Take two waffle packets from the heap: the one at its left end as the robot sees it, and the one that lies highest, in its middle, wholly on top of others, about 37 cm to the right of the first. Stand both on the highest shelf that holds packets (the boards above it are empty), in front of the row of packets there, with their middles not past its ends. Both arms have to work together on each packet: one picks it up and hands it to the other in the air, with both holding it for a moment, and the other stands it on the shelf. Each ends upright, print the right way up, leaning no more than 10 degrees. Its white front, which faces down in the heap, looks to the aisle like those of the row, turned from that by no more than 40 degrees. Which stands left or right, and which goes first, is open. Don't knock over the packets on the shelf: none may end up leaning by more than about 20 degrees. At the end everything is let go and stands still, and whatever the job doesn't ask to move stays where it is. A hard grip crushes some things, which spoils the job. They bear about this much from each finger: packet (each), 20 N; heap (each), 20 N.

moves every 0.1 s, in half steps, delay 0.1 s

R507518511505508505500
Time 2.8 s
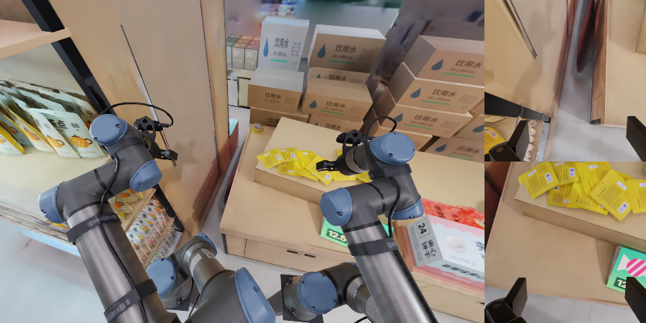C549 R585637363502587549600500494088 L419637374502587549600502493087

R515534522509516509500
R524550531514524514500
R524550531514526514500
R534574544519536520500
R541592557523546525500
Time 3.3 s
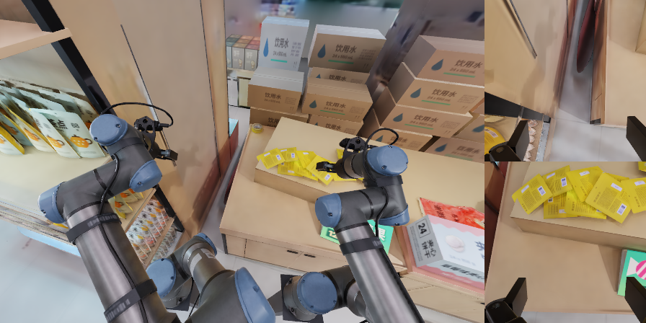C549 R589646368503583556597510480088 L419637374502587549600502493087

R551612568528554529486
R553610570530554531486
R553614570530556531487
R555614568530556531500
R553614568528556531500
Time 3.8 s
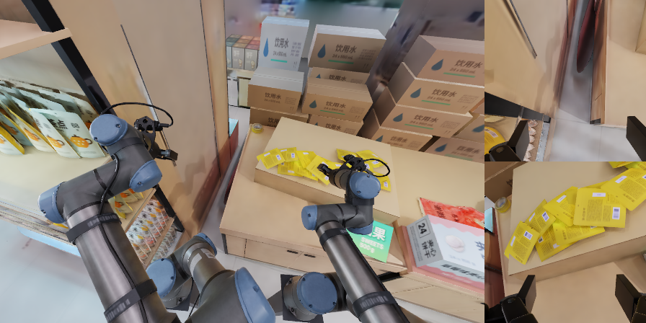C549 R600670383512570570577539449074 L419637374502587549600502493087

R555614568530554531500
R553614570530556531500
R555616568530556531500
R553616568528556531500
R554616566530554531500
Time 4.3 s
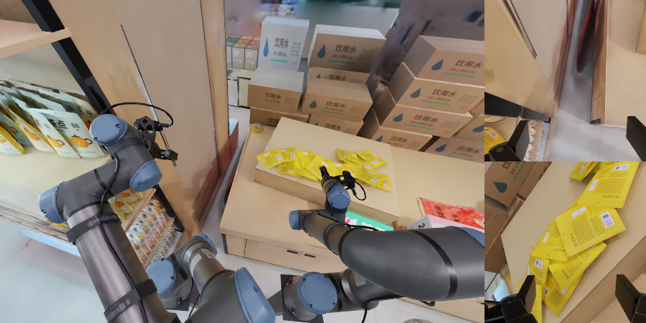C549 R612696399529557577537567436074 L419637374502587549600502493087

R553612570530556531500
R553614570530556531500
R551612568530554531500
R550610564530552529500
R541588551523542523500
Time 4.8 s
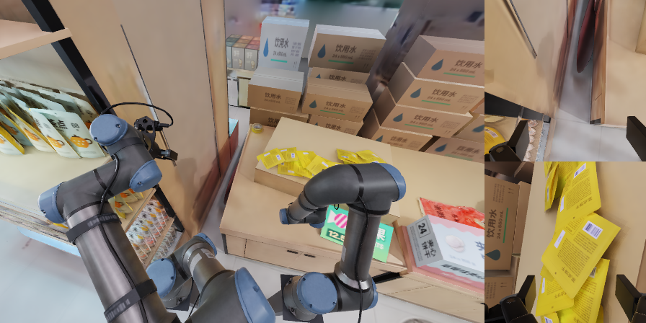C549 R624721414549549572492585448074 L419637374502587549600502493087

R531568541518534518500
R524552529514524514500
R524552529514524514500
R514530518507514509500
R507514507502508504500
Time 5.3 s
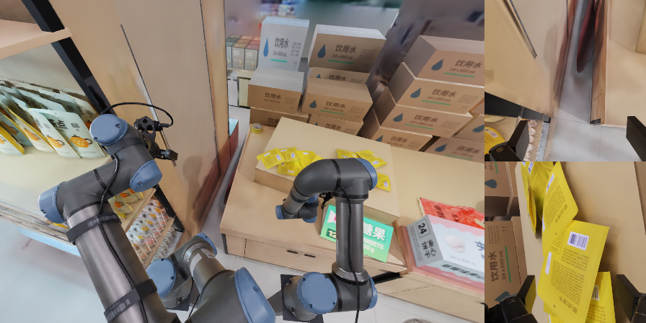C549 R631736423559547565469588464074 L419637374502587549600502493087

hold
hold
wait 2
R505508507
R512516513
R529540527
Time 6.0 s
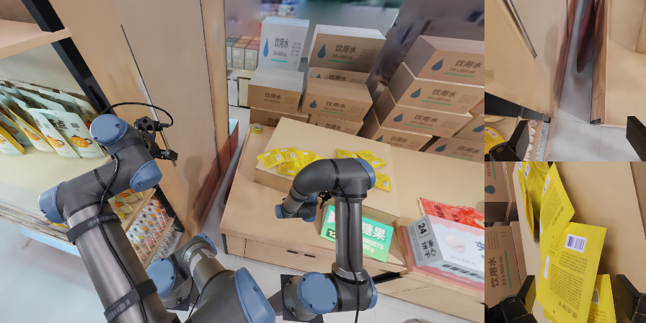C549 R632737424560547564468588465074 L419637374502587549600502493087

R543556535
R549560542
R549552542
R543536541
R541530537
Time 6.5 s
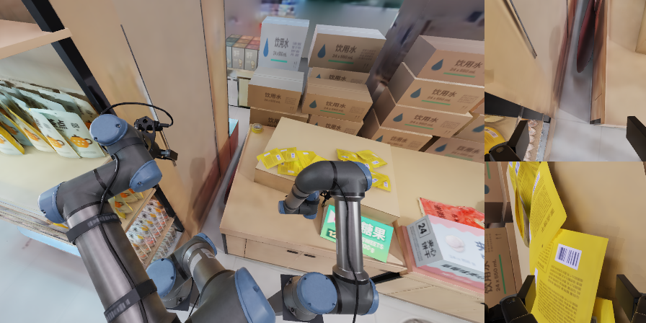C549 R641748432560547565468588465074 L419637374502587549600502493087

R534518534
R534516532
R528512529
R525512525
R514502512504500498500
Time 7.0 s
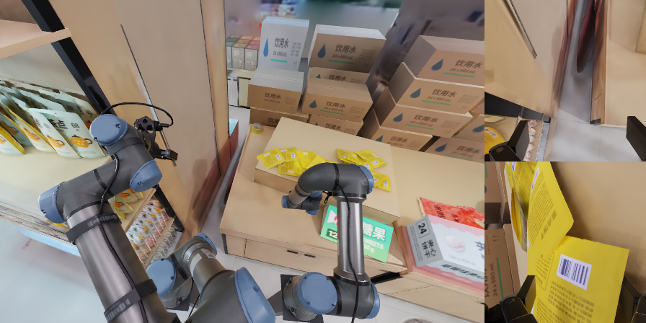C549 R649751440560547564468588465074 L419637374502587549600502493087

R506494503510500497500
R497484490521500491489
R494480485529500488489
R492478481535500486478
R492476481537500485488
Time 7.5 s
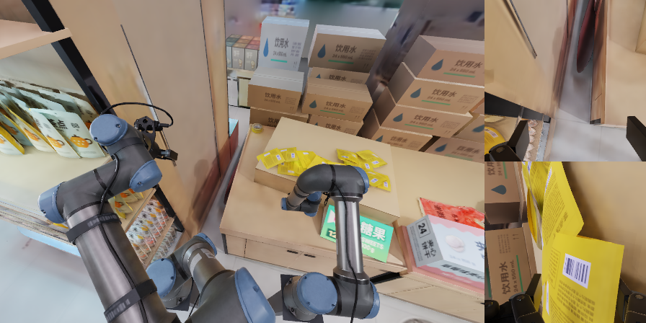C549 R649748439562534570473594478063 L419637374502587549600502493087

R494480485535500486478
R494482487535500486489
R495494491525500489478
R495502493517500492488
R498506496508500497489
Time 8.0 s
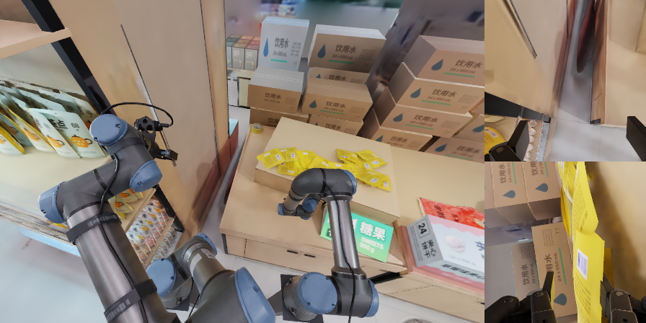C549 R648744436565509576483598503035 L419637374502587549600502493087

hold
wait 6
R500502500
R498504500
R498506500498500498492
R498506500498500498492
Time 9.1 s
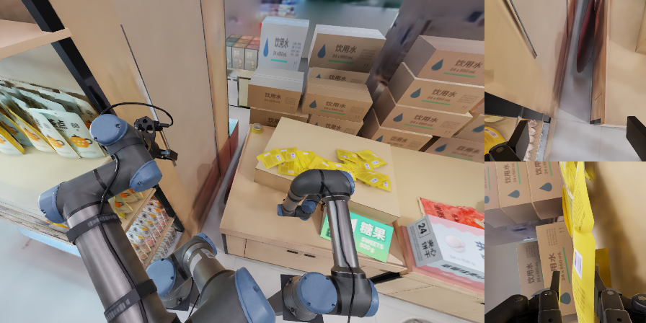C549 R647745436565507576484599505029 L419637374502587549600502493087

R500502498500500498492
hold
hold
hold
hold
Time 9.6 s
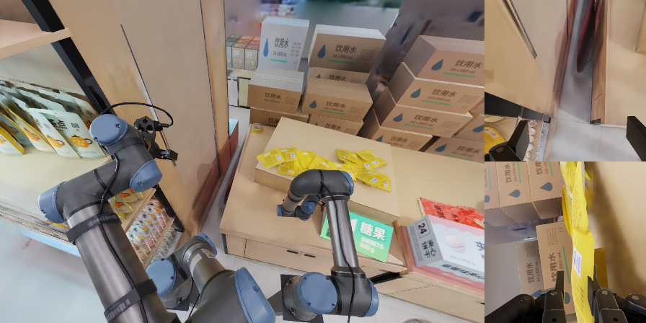C549 R647745436565506576485599505022 L419637374502587549600502493087

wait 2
R500482498
R500466498
R499426494
R497402492
R497406490
R497432494
R500468496
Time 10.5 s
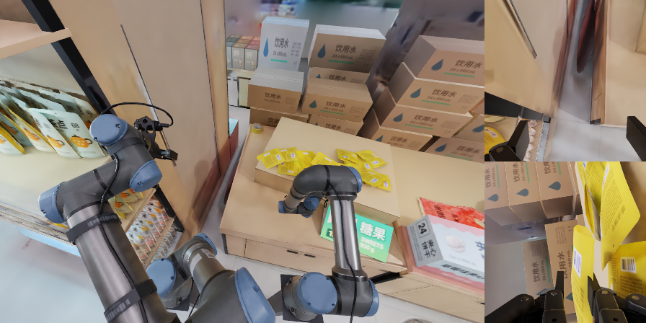C549 R647730434565506576485599505022 L419637374502587549600502493087

R500484500
hold
hold
R481492492499496506500 L510496501497508506500
R462484486497492510500 L520492502491514511500
R439476477496488515500 L529488505488520518500
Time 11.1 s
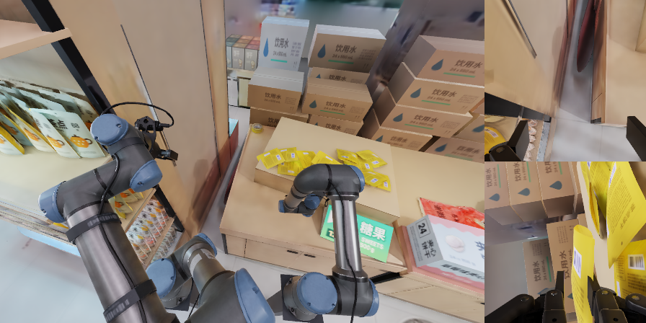C549 R645726433564508577483598504022 L420637374502588548599504490087

R433472476496486517500 L529488505488520516500
R405462465493480523500 L541484505483530524500
R384454458491476529500 L553480506479538529500
R363446450492472533500 L565476508474544537460
R361446449492472533500 L566474510474546537460
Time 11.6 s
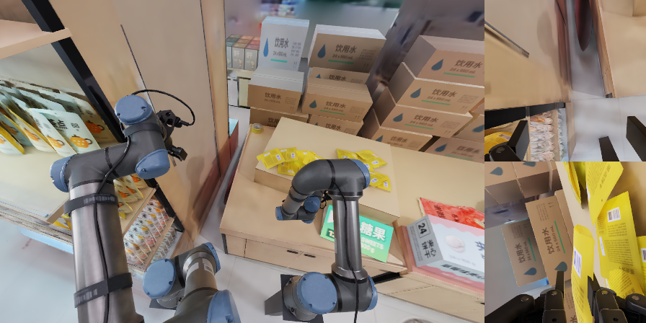C549 R625719426549522584466594495022 L430633375495593537592519467087

R359444447490470533500 L568472510473548540460
R357444447490470533500 L568474510472548538468
R357444447490470535500 L567474508472546538483
R357446447490472535500 L568472510472546538494
R358444445490472535500 L568472510473548540500
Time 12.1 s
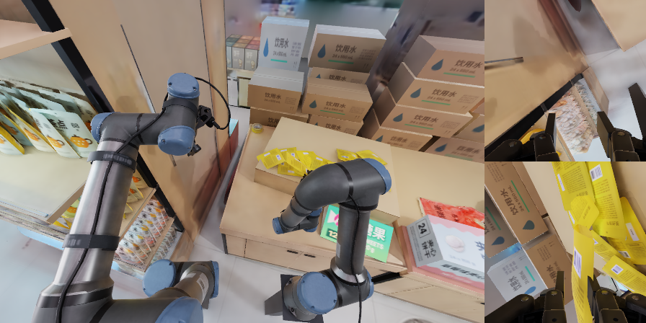C549 R592707414520539590446581478022 L445627377477595522566532432040

R358444445492470533500 L570472510473548540500
R358444445492470533500 L568474510473548540500
R358444445490470535500 L568472510472548538500
R358444445488472536500 L568472512472548538500
R358446443490470535500 L570472512472548538500
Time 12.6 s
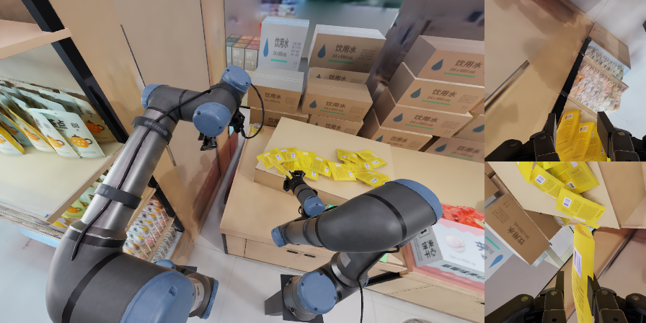C549 R560694402488547588434562458022 L460620379455588515525528407040

R356444445490470533500 L570472512473548540500
R358444445490470533500 L568472512473548540500
R359436449490472533500 L566472512474546537500
R359434451492474533500 L564474510474544535500
R361428454492474531500 L551480508479534529500
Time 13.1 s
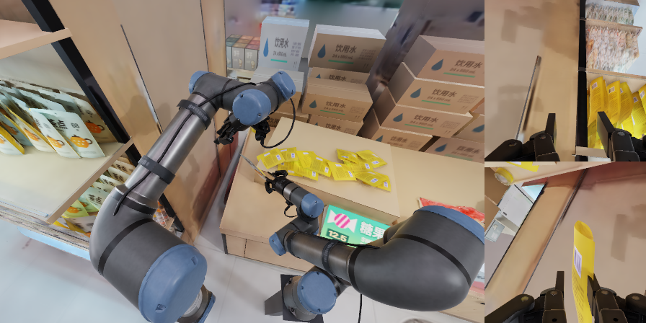C549 R528681389456546577432539438022 L475614381436575518483509402040

R364426456492474531500 L539484507485526522500
R366418462491474529500 L531488506490520517500
R367412466491476527500 L531488506488520516500
R376402473493478525500 L521494504493512511500
R380396478493480523500 L508498503497506504500
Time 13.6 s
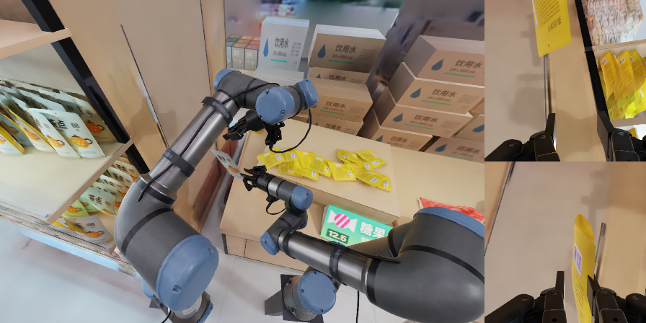C549 R497663381433538564439520423022 L484610382429566523464493407040

R400408486494484519500
R414420488496488515500
R443448493497492510500
R461464495497494506500
R484486498
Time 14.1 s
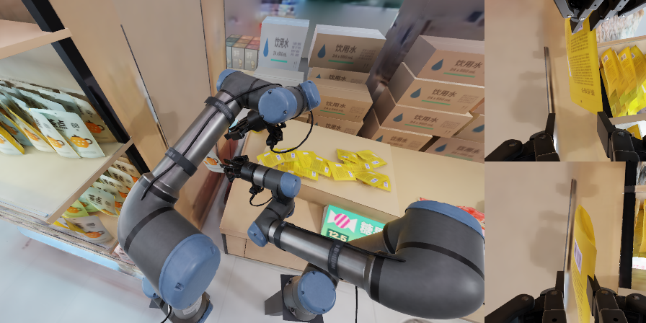C549 R477646378422530555446510417022 L484610383428565524462492408040

R492494499
hold
hold
hold
hold
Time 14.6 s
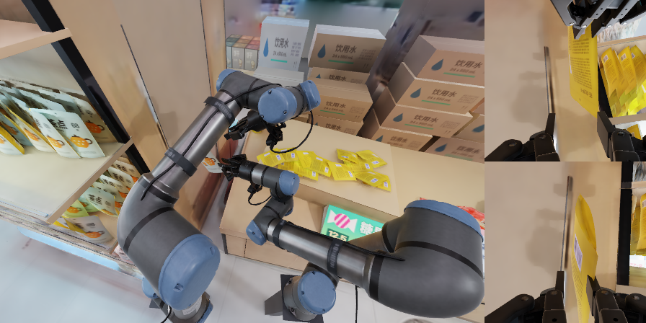C549 R476644377421530554446509416022 L484610383428565524462492408040

hold
hold
hold
hold
hold
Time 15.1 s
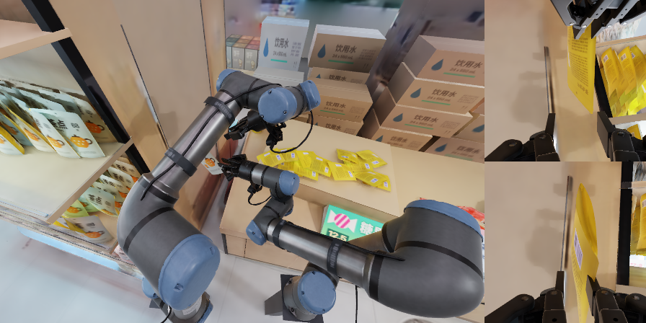C549 R476644377421530554446509416022 L484610383428565524462492408040

L492504501499502494500
L484508502497502488500
L460518503495506472500
L444524505491508461500
L420534506489514445500
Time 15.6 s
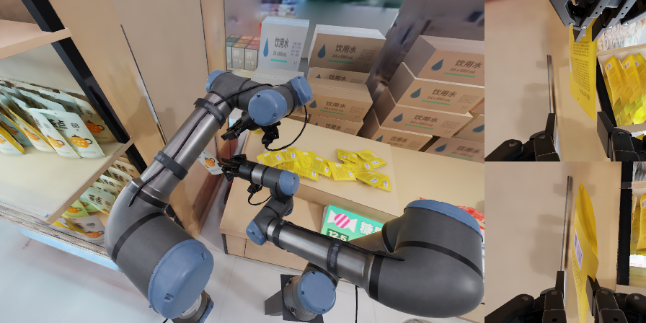C549 R476644377421530554446509416022 L480612383436573524459494409040

L410538507488516437500
L408550509490516439500
L419556510491514447500
L447562513494508468500
L467562514496504484500
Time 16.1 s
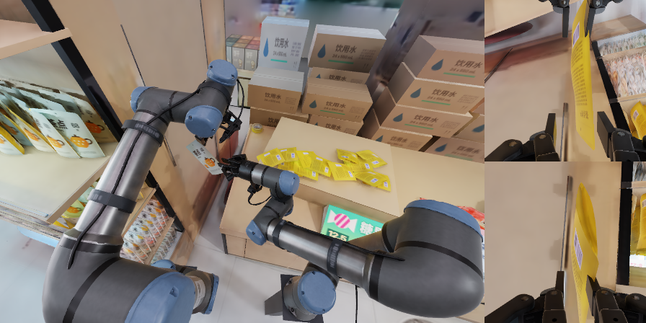C549 R476644377421530554446509416022 L461623385476595522450507414040

L488554514
L489546511
L495524505
L498510502
hold
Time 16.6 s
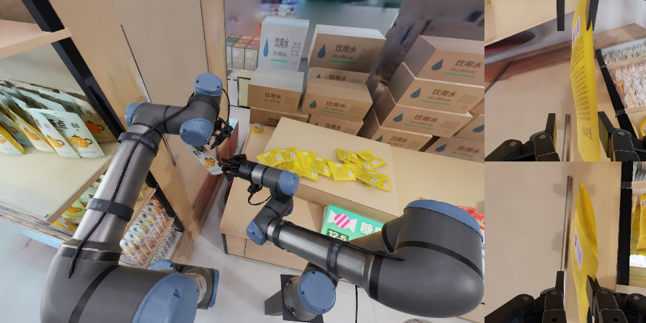C549 R476644377421530554446509416022 L458632387480596521449508414040

hold
hold
L500500502500500500469
L500500502500500500469
L500500500500500500469
L500500500500500500484
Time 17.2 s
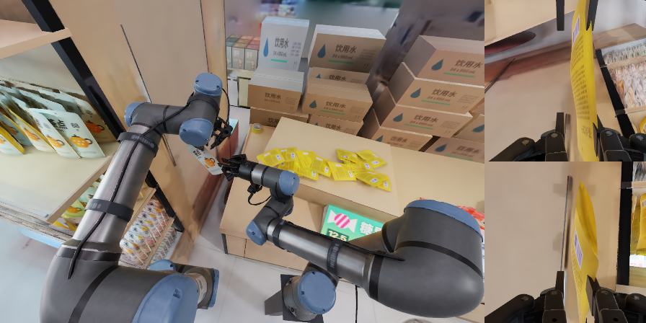C549 R476644377421530554446509416022 L458632387480596521449509414017

hold
hold
hold
hold
R500500500500500500523
R500500500500500500523
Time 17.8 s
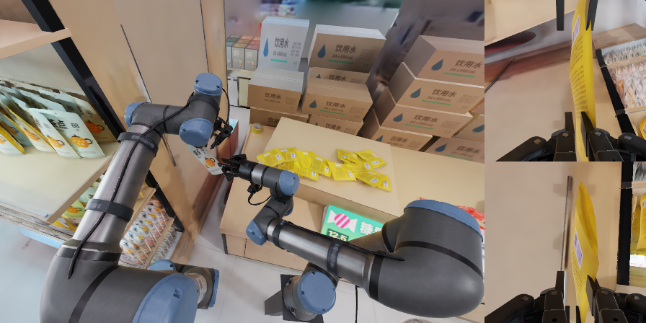C549 R476644377421530554446509416022 L458632387480596521449509414009

R511496493500500500523
R520492485500500500511
R553492475502500498500 L493492493500496504500
R577496472503502494500 L486484486501494508500
R596534508510504481500 L468462466502488516500
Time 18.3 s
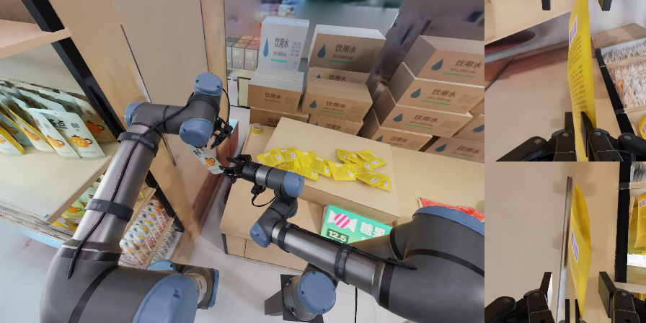C549 R481643375421530554446509416045 L457632387479595521450508414009

R596572545512504470500 L454446449505484522500
R593606581515506462500 L433422428506476534500
R587610586515506462500 L421410417507472539500
R584614591517506462509 L412398408507468543500
R586614590517504462509 L412398406507468543500
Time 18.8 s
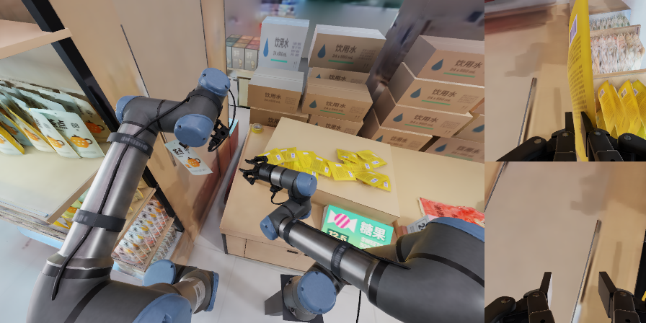C549 R502660387432542560448531420045 L444618373454587518464501407009

R585614588517506460508 L412398404507468543500
R586612590517506460500 L410400406507468543500
R584610591517506460500 L404404407507470541500
R586612592517506462500 L400408407507472539500
R584612591517506462500 L390416411506476535500
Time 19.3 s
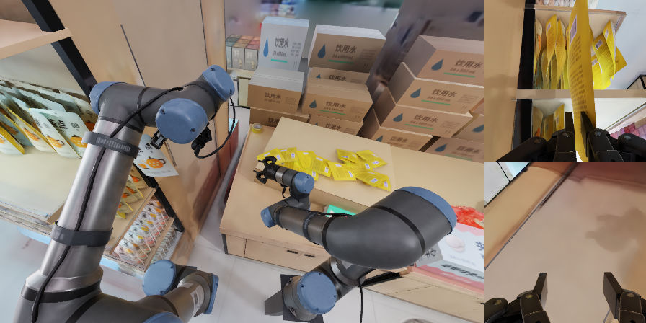C549 R521686407449551569459556428054 L424596352425566507489497401009

R586612590517506462500 L384422411506478534500
R586610590517506460500 L378440422503486528500
R586610590517506460500 L377456430503492522500
R586612590517506460500 L389478449501498512500
R586612590517506462500 L403490462501502506500
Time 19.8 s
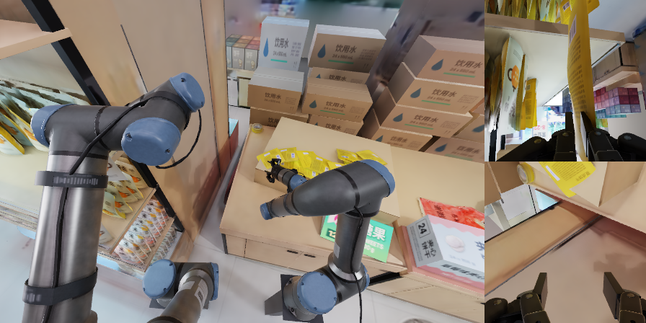C549 R540711428469554579477576439054 L397582335412547499501500400009

R585610588517506462500 L414500474500506502500
R583606587515506462500 L415504478500508500500
R567586568512504468500 L405506481500510500500
R553568554509504477500 L393506483500512500500
R541552539508502483500 L382506488500516502500
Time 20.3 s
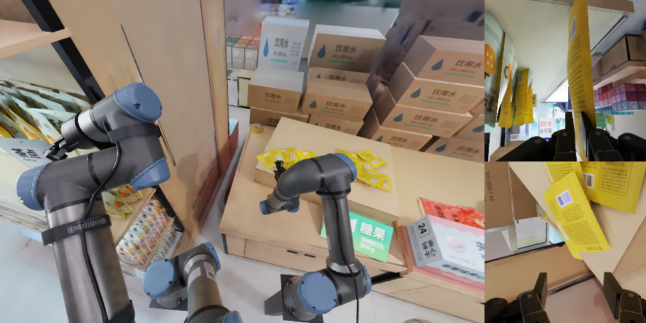C549 R557733446487550586497586450054 L376582330411546504496500400009

R539548538508502483500 L378506495500518500500
R525530521505502489500 L370506508498520500500
R511514509 L363506515498522500500
L358508525500520500500
L358514527500516500500
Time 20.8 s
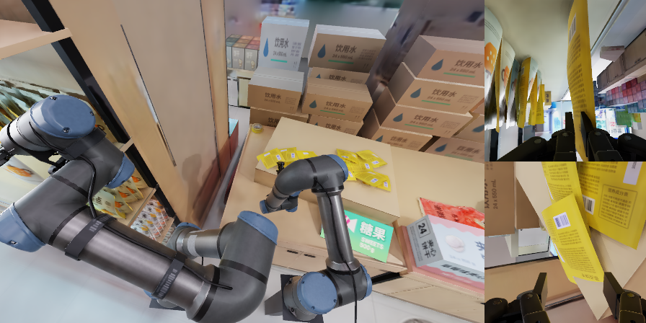C549 R562740452492547588504588453054 L347583331413546517481500402009

L365512535500510500500
L369512534500508500500
L383510534
L395510531500504500500
L428506521
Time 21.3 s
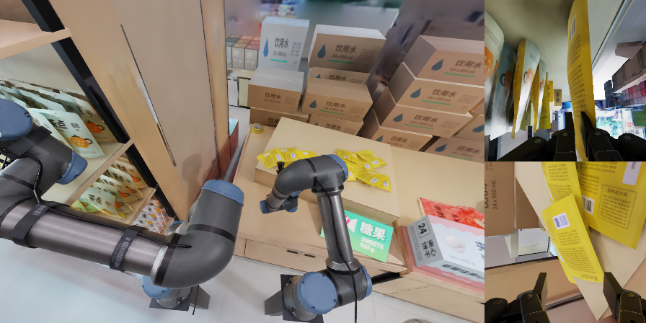C549 R562740452492547588504588453054 L317586339415546524474500404009

L451504514
L481500506
L490500503
hold
hold
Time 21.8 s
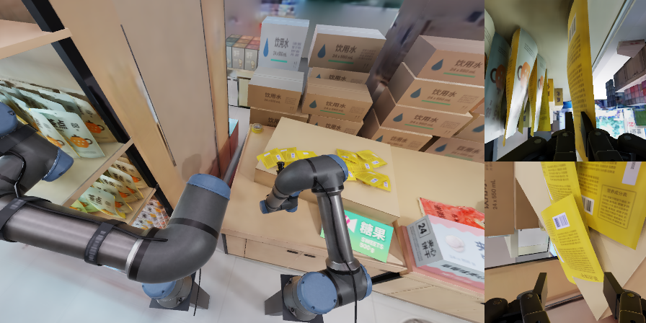C549 R562740452492547588504588453054 L309587341415546524473500404009

hold
L500502500
L500504500
L500506500
L500506500
hold
L502504500
L502504500
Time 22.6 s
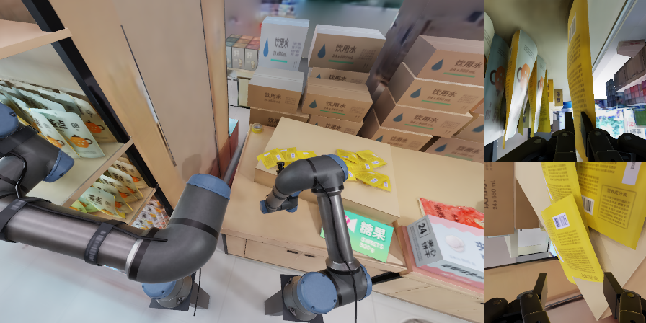C549 R562740452492547588504588453054 L309588341415546524473500404009

L502506500
L502504500
L502504500
L502502500
L504504500
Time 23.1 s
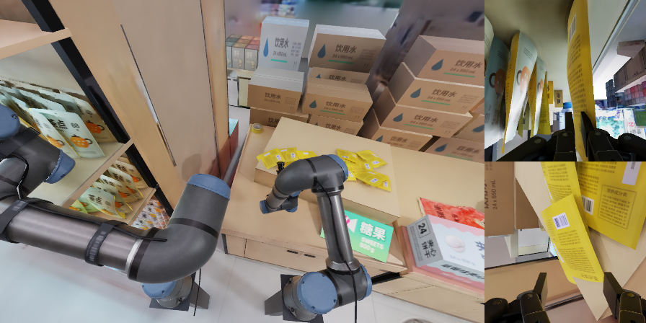C549 R562740452492547588504588453054 L309589341415546524473500404009

L500500500
hold
hold
hold
hold
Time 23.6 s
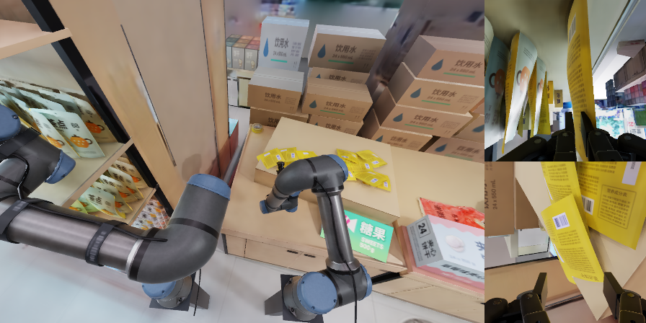C549 R562740452492547588504588453054 L309589341415546524473500404009

R499508510 L500500500500500500527
R498518518 L500500500500500500527
R499542542 L510494497500500500527
R499560557 L519490494500500500515
R498564569 L547478486
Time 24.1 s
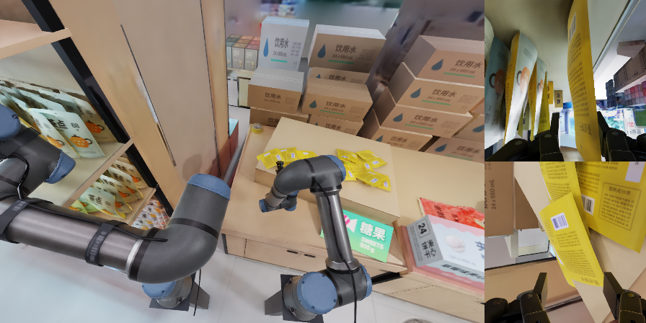C549 R562744457492547588504588453054 L309589341415546524473500404034

R498558567 L564468482
R497544561 L594472474500496502500
R497534557 L609482471500492500500
R496522549 L635496465500488500500
R498518549 L643502464500488500500
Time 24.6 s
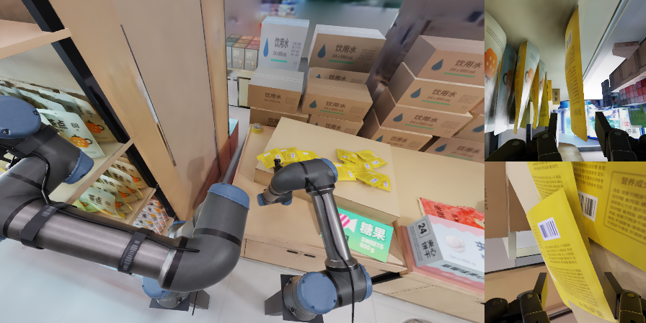C549 R561754471492547588504588453054 L327584336414546521476500403036

R499516540 L652508471500488500500
R500514534 L652508477500486496500
R500510518 L652508493499488492500
R501506508 L649506502499488490500
R500504500502500498500 L643502517499492490500
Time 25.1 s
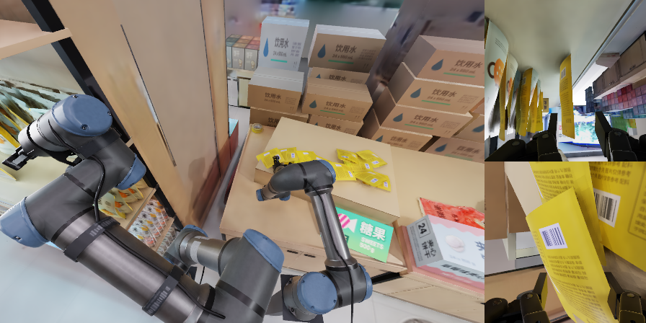C549 R560756479492547588504588453054 L361586331414549512486500401036

R500502498505500495500 L634504524499492488500
R496498498511500489500 L621504534498492486500
R492492499516498486500 L615502534500492486500
R489492495520498481493 L614504539500494486500
R491494493524498481493 L615506538500494486500
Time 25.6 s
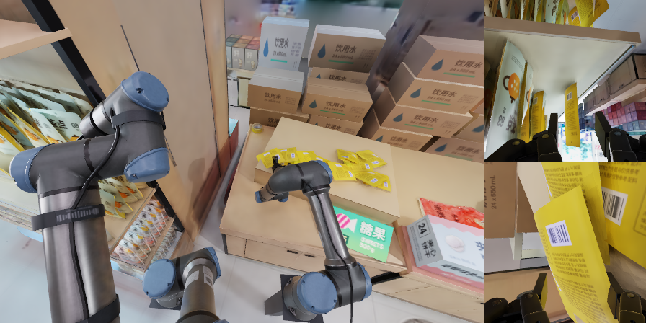C549 R560755479495540591510591460053 L390586337419558506493500400036

R491488491524498479486 L607504537498494486500
R491480493524496481492 L595504533499494488500
R491474493522496481486 L569504524499496490500
R493474495520498483492 L546504517499498494500
R495482495514500486485 L521502506
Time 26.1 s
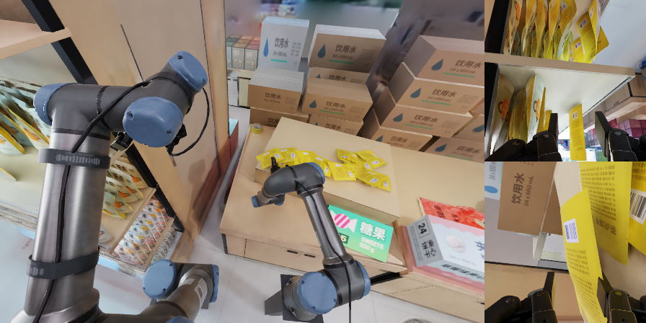C549 R558750477498524597525594478036 L411587344424565502497500400036

R498492496511500491492 L508500503
R500500498505500495493
hold
hold
hold
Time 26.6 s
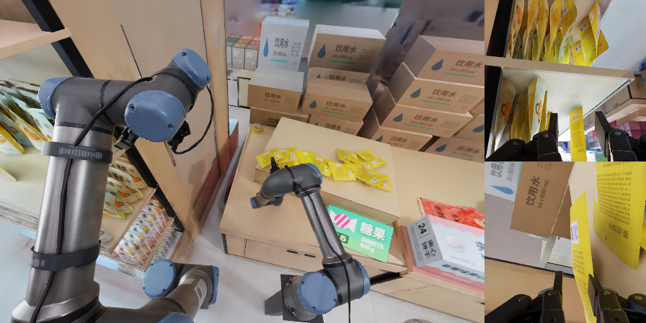C549 R557748477499517598530594484025 L413587345425566502497500400036

hold
R500504498500498498500
R500504498500498496500
R502506498500498496493
R504506498500500498493
R502504498500500498493
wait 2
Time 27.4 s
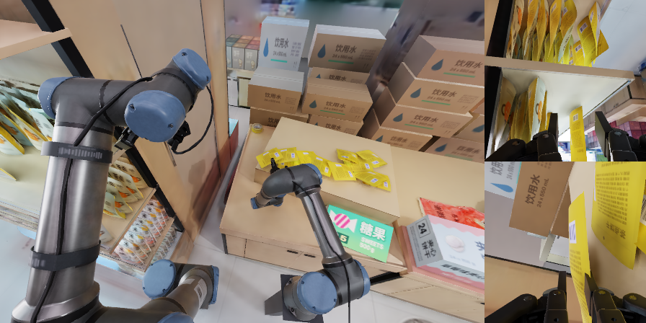C549 R557749476498518598532593484018 L413587345425566502497500400036

hold
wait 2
R500500500500500500505
R500498502500500500505
R500498502500500500505
hold
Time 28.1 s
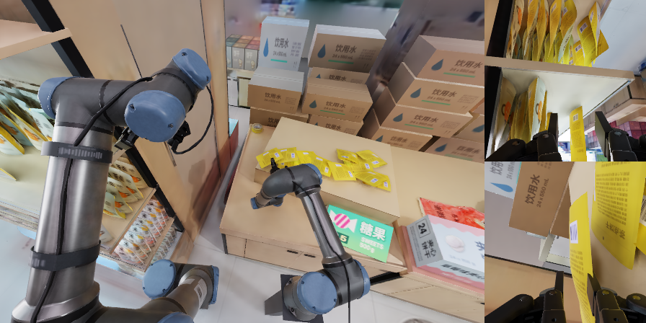C549 R557750476498518598533593484023 L413587345425566502497500400036

hold
hold
R500498500500500500494
R500498500500500500494
R500498500500500500494
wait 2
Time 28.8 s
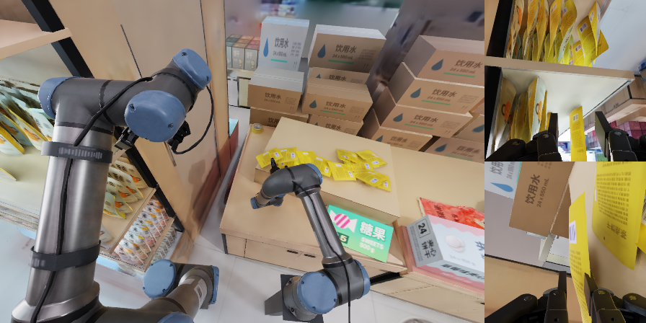C549 R557749476498518598533593484017 L413587345425566502497500400036

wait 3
R500484498
R500468496
R499428492
R497404490
R497408490
R495434495
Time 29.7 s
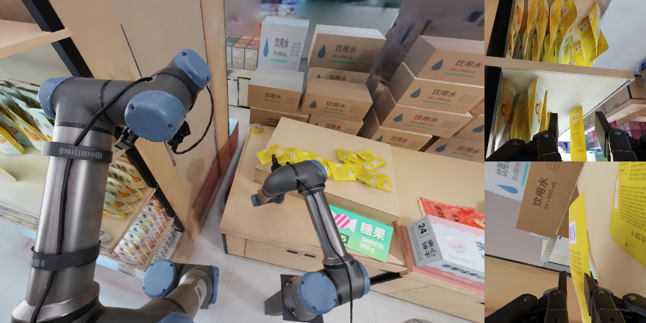C549 R557736475498518598533593484017 L413587345425566502497500400036

R498472498
R498488498
hold
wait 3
R492492487497500506500 L513506508500502498500
R485484474493500511500 L526510517498504496500
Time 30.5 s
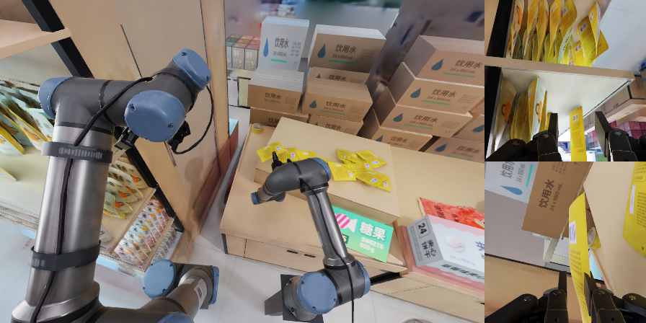C549 R557730474498518598532593484017 L413587345425566502497500400036

R472468455488498518500 L544514527495508495500
R467462446486498520500 L550514530495508495500
R454444421480498531500 L572522544493512493500
R444434404474498537500 L589528554491514491500
R436420389469498544500 L609534565489518489500
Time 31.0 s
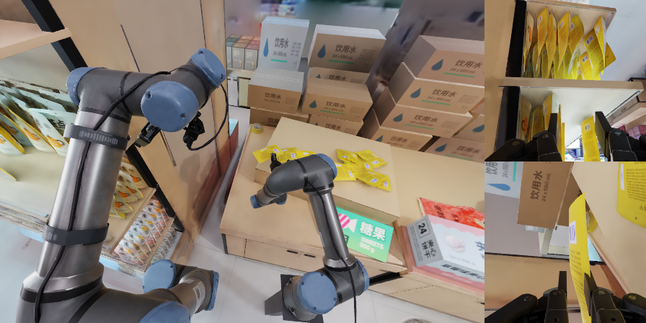C549 R550722462493528596517595473017 L424592352428569504490496401036

R434420387469496544500 L613534569488520487500
R433420383469496544500 L617536570488520487500
R433420383471496544500 L615536571488520487500
R431420383471496544500 L618538572488520487500
R431420383469498544500 L616536573488520487500
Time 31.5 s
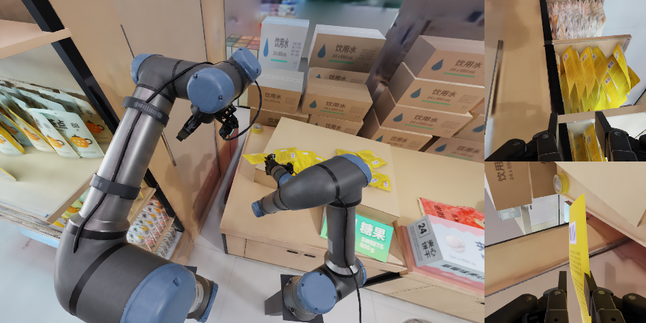C549 R535704436478546586486586451017 L450600368436577507475488404036

R431420383469496544500 L613534569488520487500
R433418383469498544500 L607534566491518489500
R432418385471496544500 L587526550493514491500
R430418386469496542500 L567520540493512493500
R424414390471496542500 L548514528495508495500
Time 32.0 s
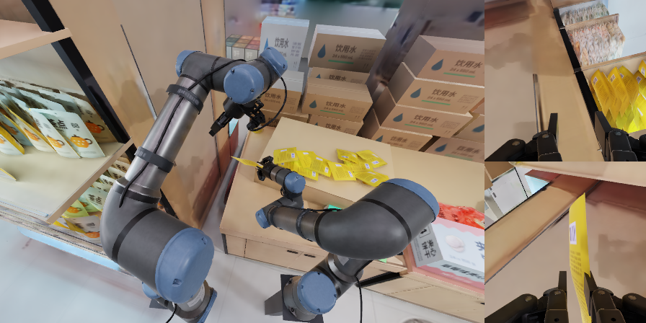C549 R519686409459554573461562432017 L473607382444582509461484409036

R423412395471498542500 L541512525495508495500
R416408404471498542500 L526506513
R414408410471496540500 L513500506
R404400425474496535500
R400398438478498533500
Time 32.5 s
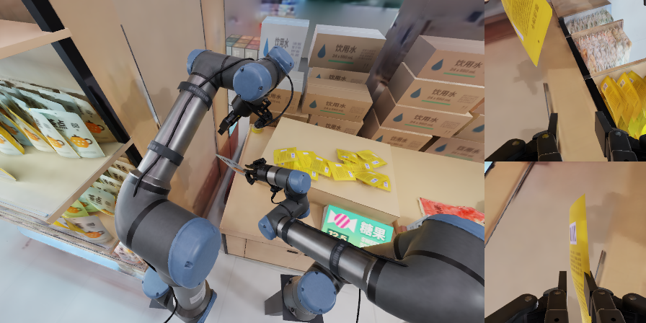C549 R501666387439553560448530420017 L479610386447584509457482412036

R392394461481498528500
R392398475483498524500
R404410488488498518500
R416426490490500515500
R445452495493500509500
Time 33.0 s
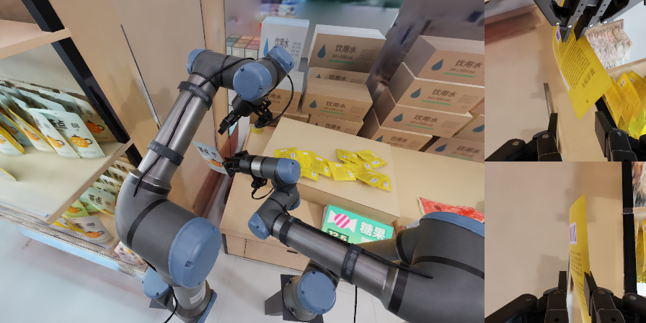C549 R478643379429547552445508417017 L479609386447584509457482412036

R461466497495500507500
R484488498
R492494499
hold
hold
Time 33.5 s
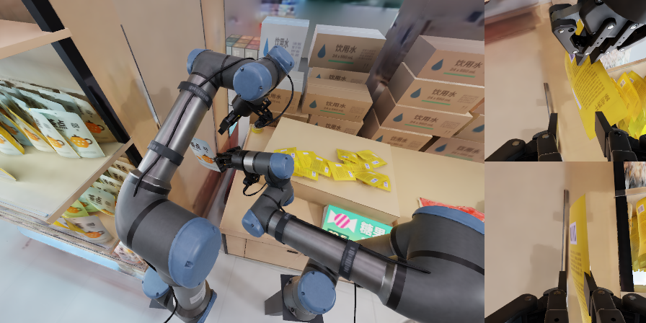C549 R471637378427545551445504417017 L479609386447584509457482412036

hold
L493502495504500500500
L489506489508502497500
L473510473517504490500
L459512463524508483500
L445528458530508480500
L441542465528508482500
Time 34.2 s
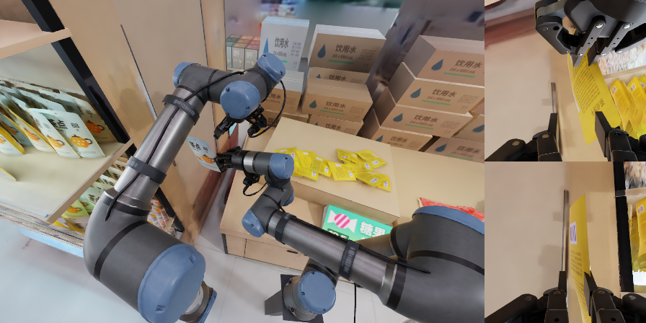C549 R471638378427545551445504417017 L474612382453586520453495412036

L450552486519504490500
L462552503507502495500
L477542513
L481534510
L491516505
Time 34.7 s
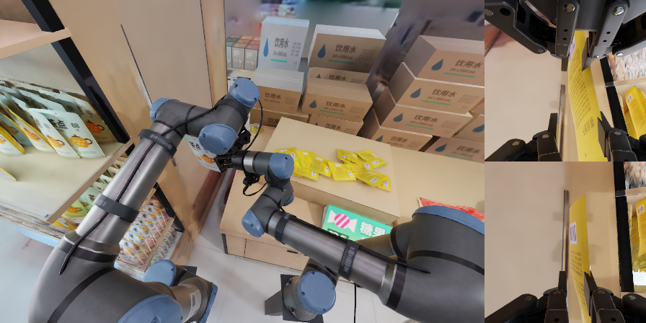C549 R471638378427545551445504417017 L465623381459586530451507413036

L494506501
L498498496502500500472
L498498496502500500472
L500498498502500500472
L500498500500500500487
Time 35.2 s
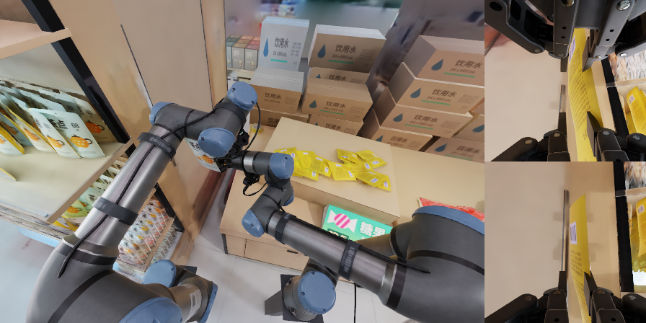C549 R471638378427545551445504417017 L464624381459586531451508413015

hold
hold
hold
hold
R500502500500500500528
R500502500500500500528
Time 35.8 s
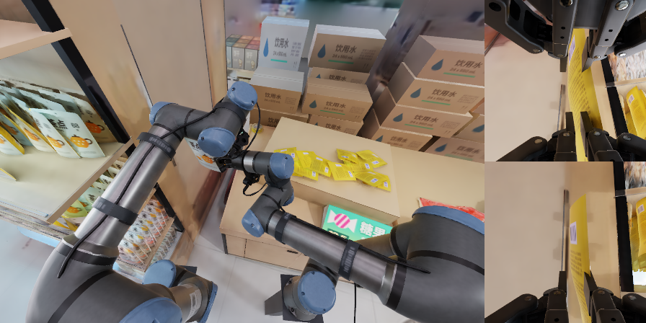C549 R471637378427545551445504417017 L464624381459586531451508413008

R509496495500500500527
R517490488500500500515
R543478475 L491494493500498500500
R560472466 L482488486498494502500
R585482473 L460468467499488506500
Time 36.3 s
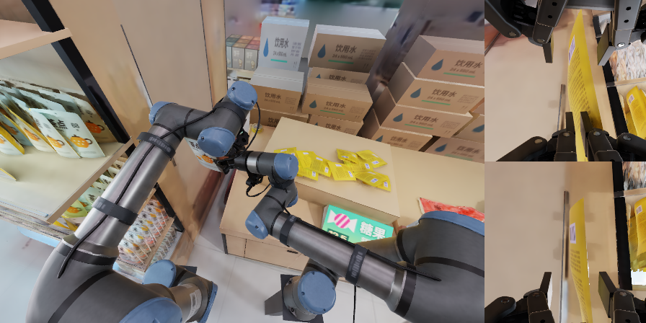C549 R476635376427546551445504417045 L464624381459586530451508413008

R595500486 L444452454499482508500
R601520502 L419432433501474510500
R600528508 L408422423501470512500
R596532514 L397414414500468516500
R597532516 L397414414500468516500
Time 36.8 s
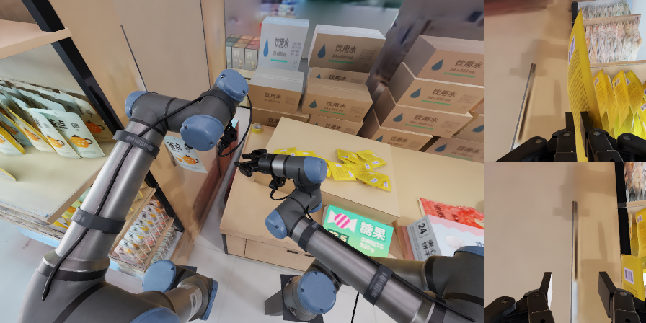C549 R497637374427546551445504417045 L449611368448583522467504406008

R597534516 L393414412500466514500
R597536516 L391414413500466514500
R591534515 L387420413500470514500
R586532514 L383424416500472514500
R564524510 L377434418499478512500
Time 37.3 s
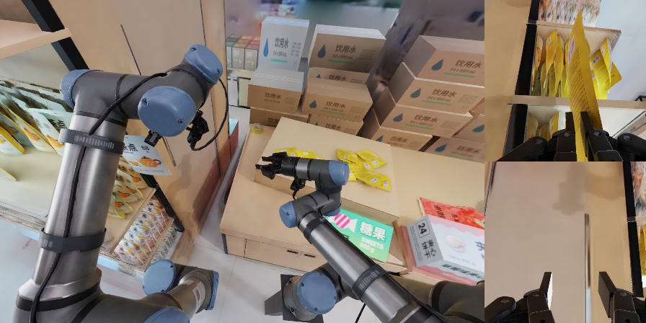C549 R519645378427546551445504417045 L424593349435576506491500400008

R545516507 L372440423499480510500
R519506504 L367458432501490508500
R508504501 L365472438501494506500
L371490451500502504500
L378500460500506502500
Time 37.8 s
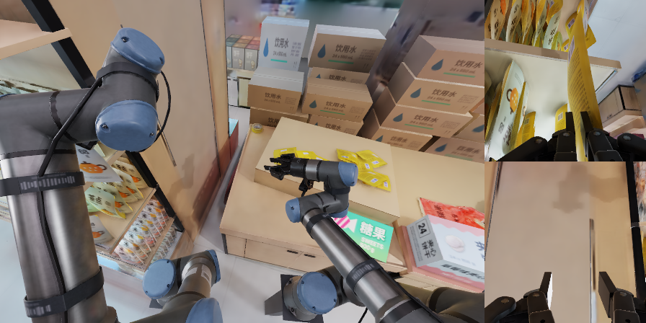C549 R526648379427545551445504417045 L395582334430571499501500400008

L382508470500512500500
L380508470498516500500
L383508480498522500500
L388508488500528500500
L403512498500528500500
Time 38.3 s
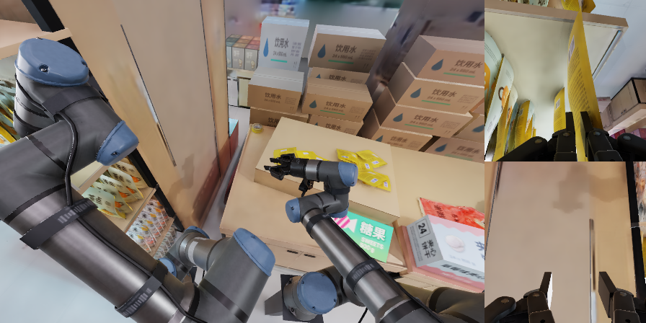C549 R526648379427545551445504417045 L367583328430571507489500401008

L416514502500528500500
L444520507500520500500
L460520505500512500500
L482516504
L492506501
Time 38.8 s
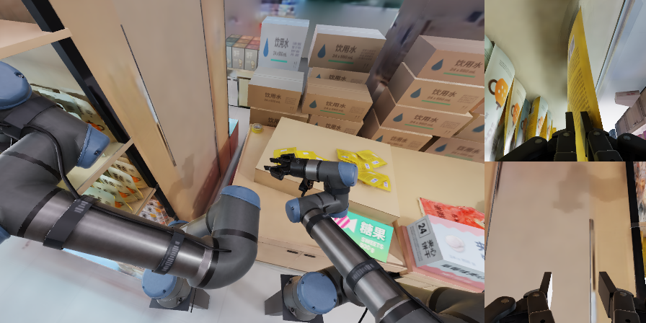C549 R526648379427545551445504417045 L352586329432571519473500404008

L498504500
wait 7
L500502500
L500504500
L500504500
L502504500
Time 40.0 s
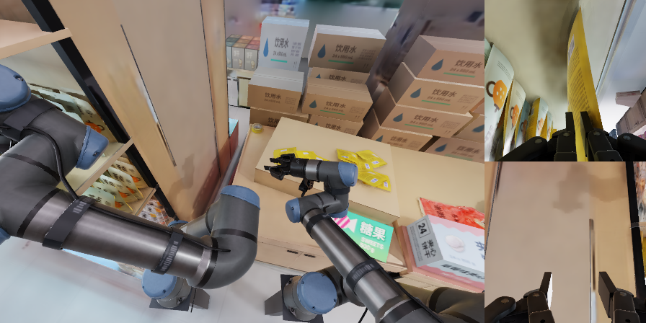C549 R526648379427545551445504417045 L351588329432571519473500404008

L502504500
L502504500500500498500
hold
L504500500
L502502500
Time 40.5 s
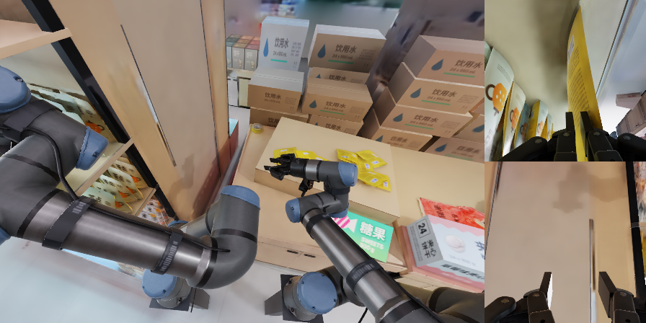C549 R526648379427545551445504417045 L351589329433572519473500404008

L502504500
L500500500
hold
hold
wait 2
L502500500500500500528
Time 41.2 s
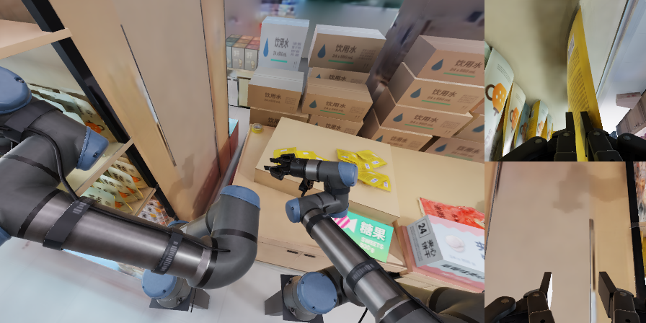C549 R526648379427545551445504417045 L351589329433572519473500404008

L502500500500500500528
L510490497500500500528
L519480494500500500516
L545458490
L565444488500498502500
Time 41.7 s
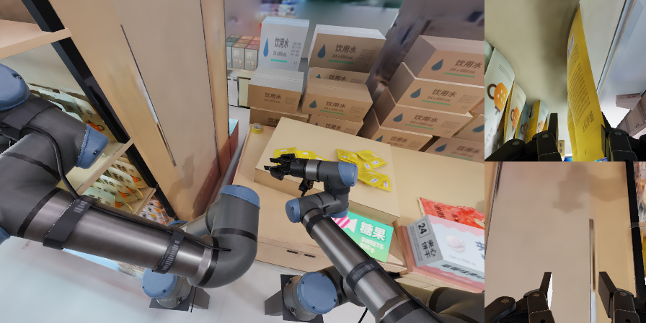C549 R526648379427545551445504417045 L353587328434572519473500404036

L600442492500492502500
L621452497500486502500
L619466504500486500500
L597474502500488500500
L559486503500492500500
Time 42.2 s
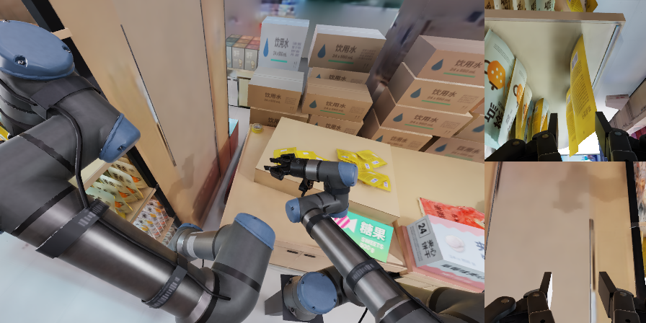C549 R526648379427545551445504417045 L376576327432572514480500402036

L539490503
L514496500
L506500501
hold
hold
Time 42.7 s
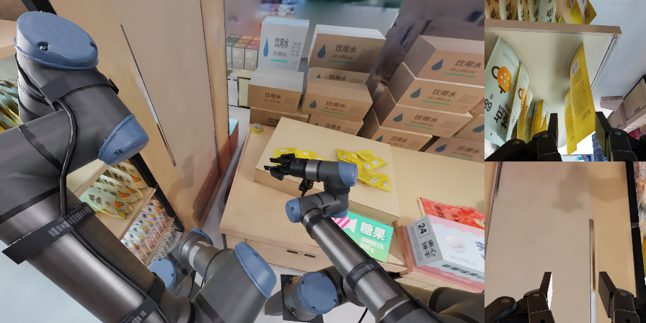C549 R526648379427545551445504417045 L382575328431572512483500401036

hold
hold
hold
hold
hold
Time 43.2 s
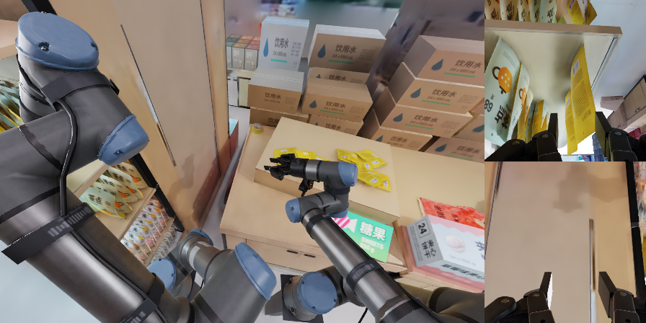C549 R526648379427545551445504417045 L382575328431572512483500401036

hold
hold
hold
hold
hold
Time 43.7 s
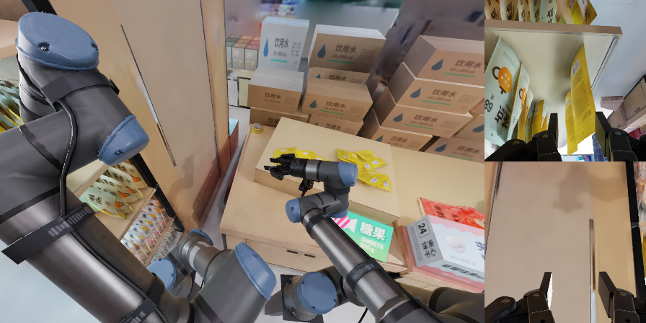C549 R526648379427545551445504417045 L382575328431572512483500401036

hold
hold
hold
hold
hold
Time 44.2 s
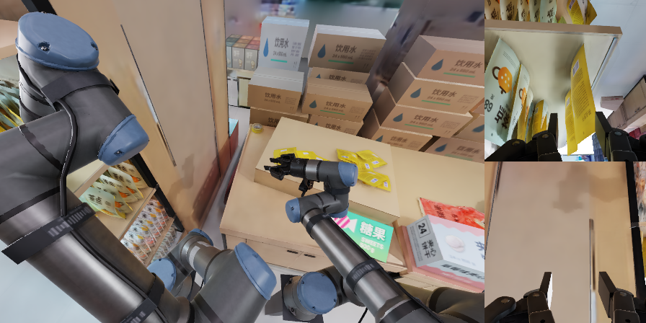C549 R526648379427545551445504417045 L382575328431572512483500401036

done
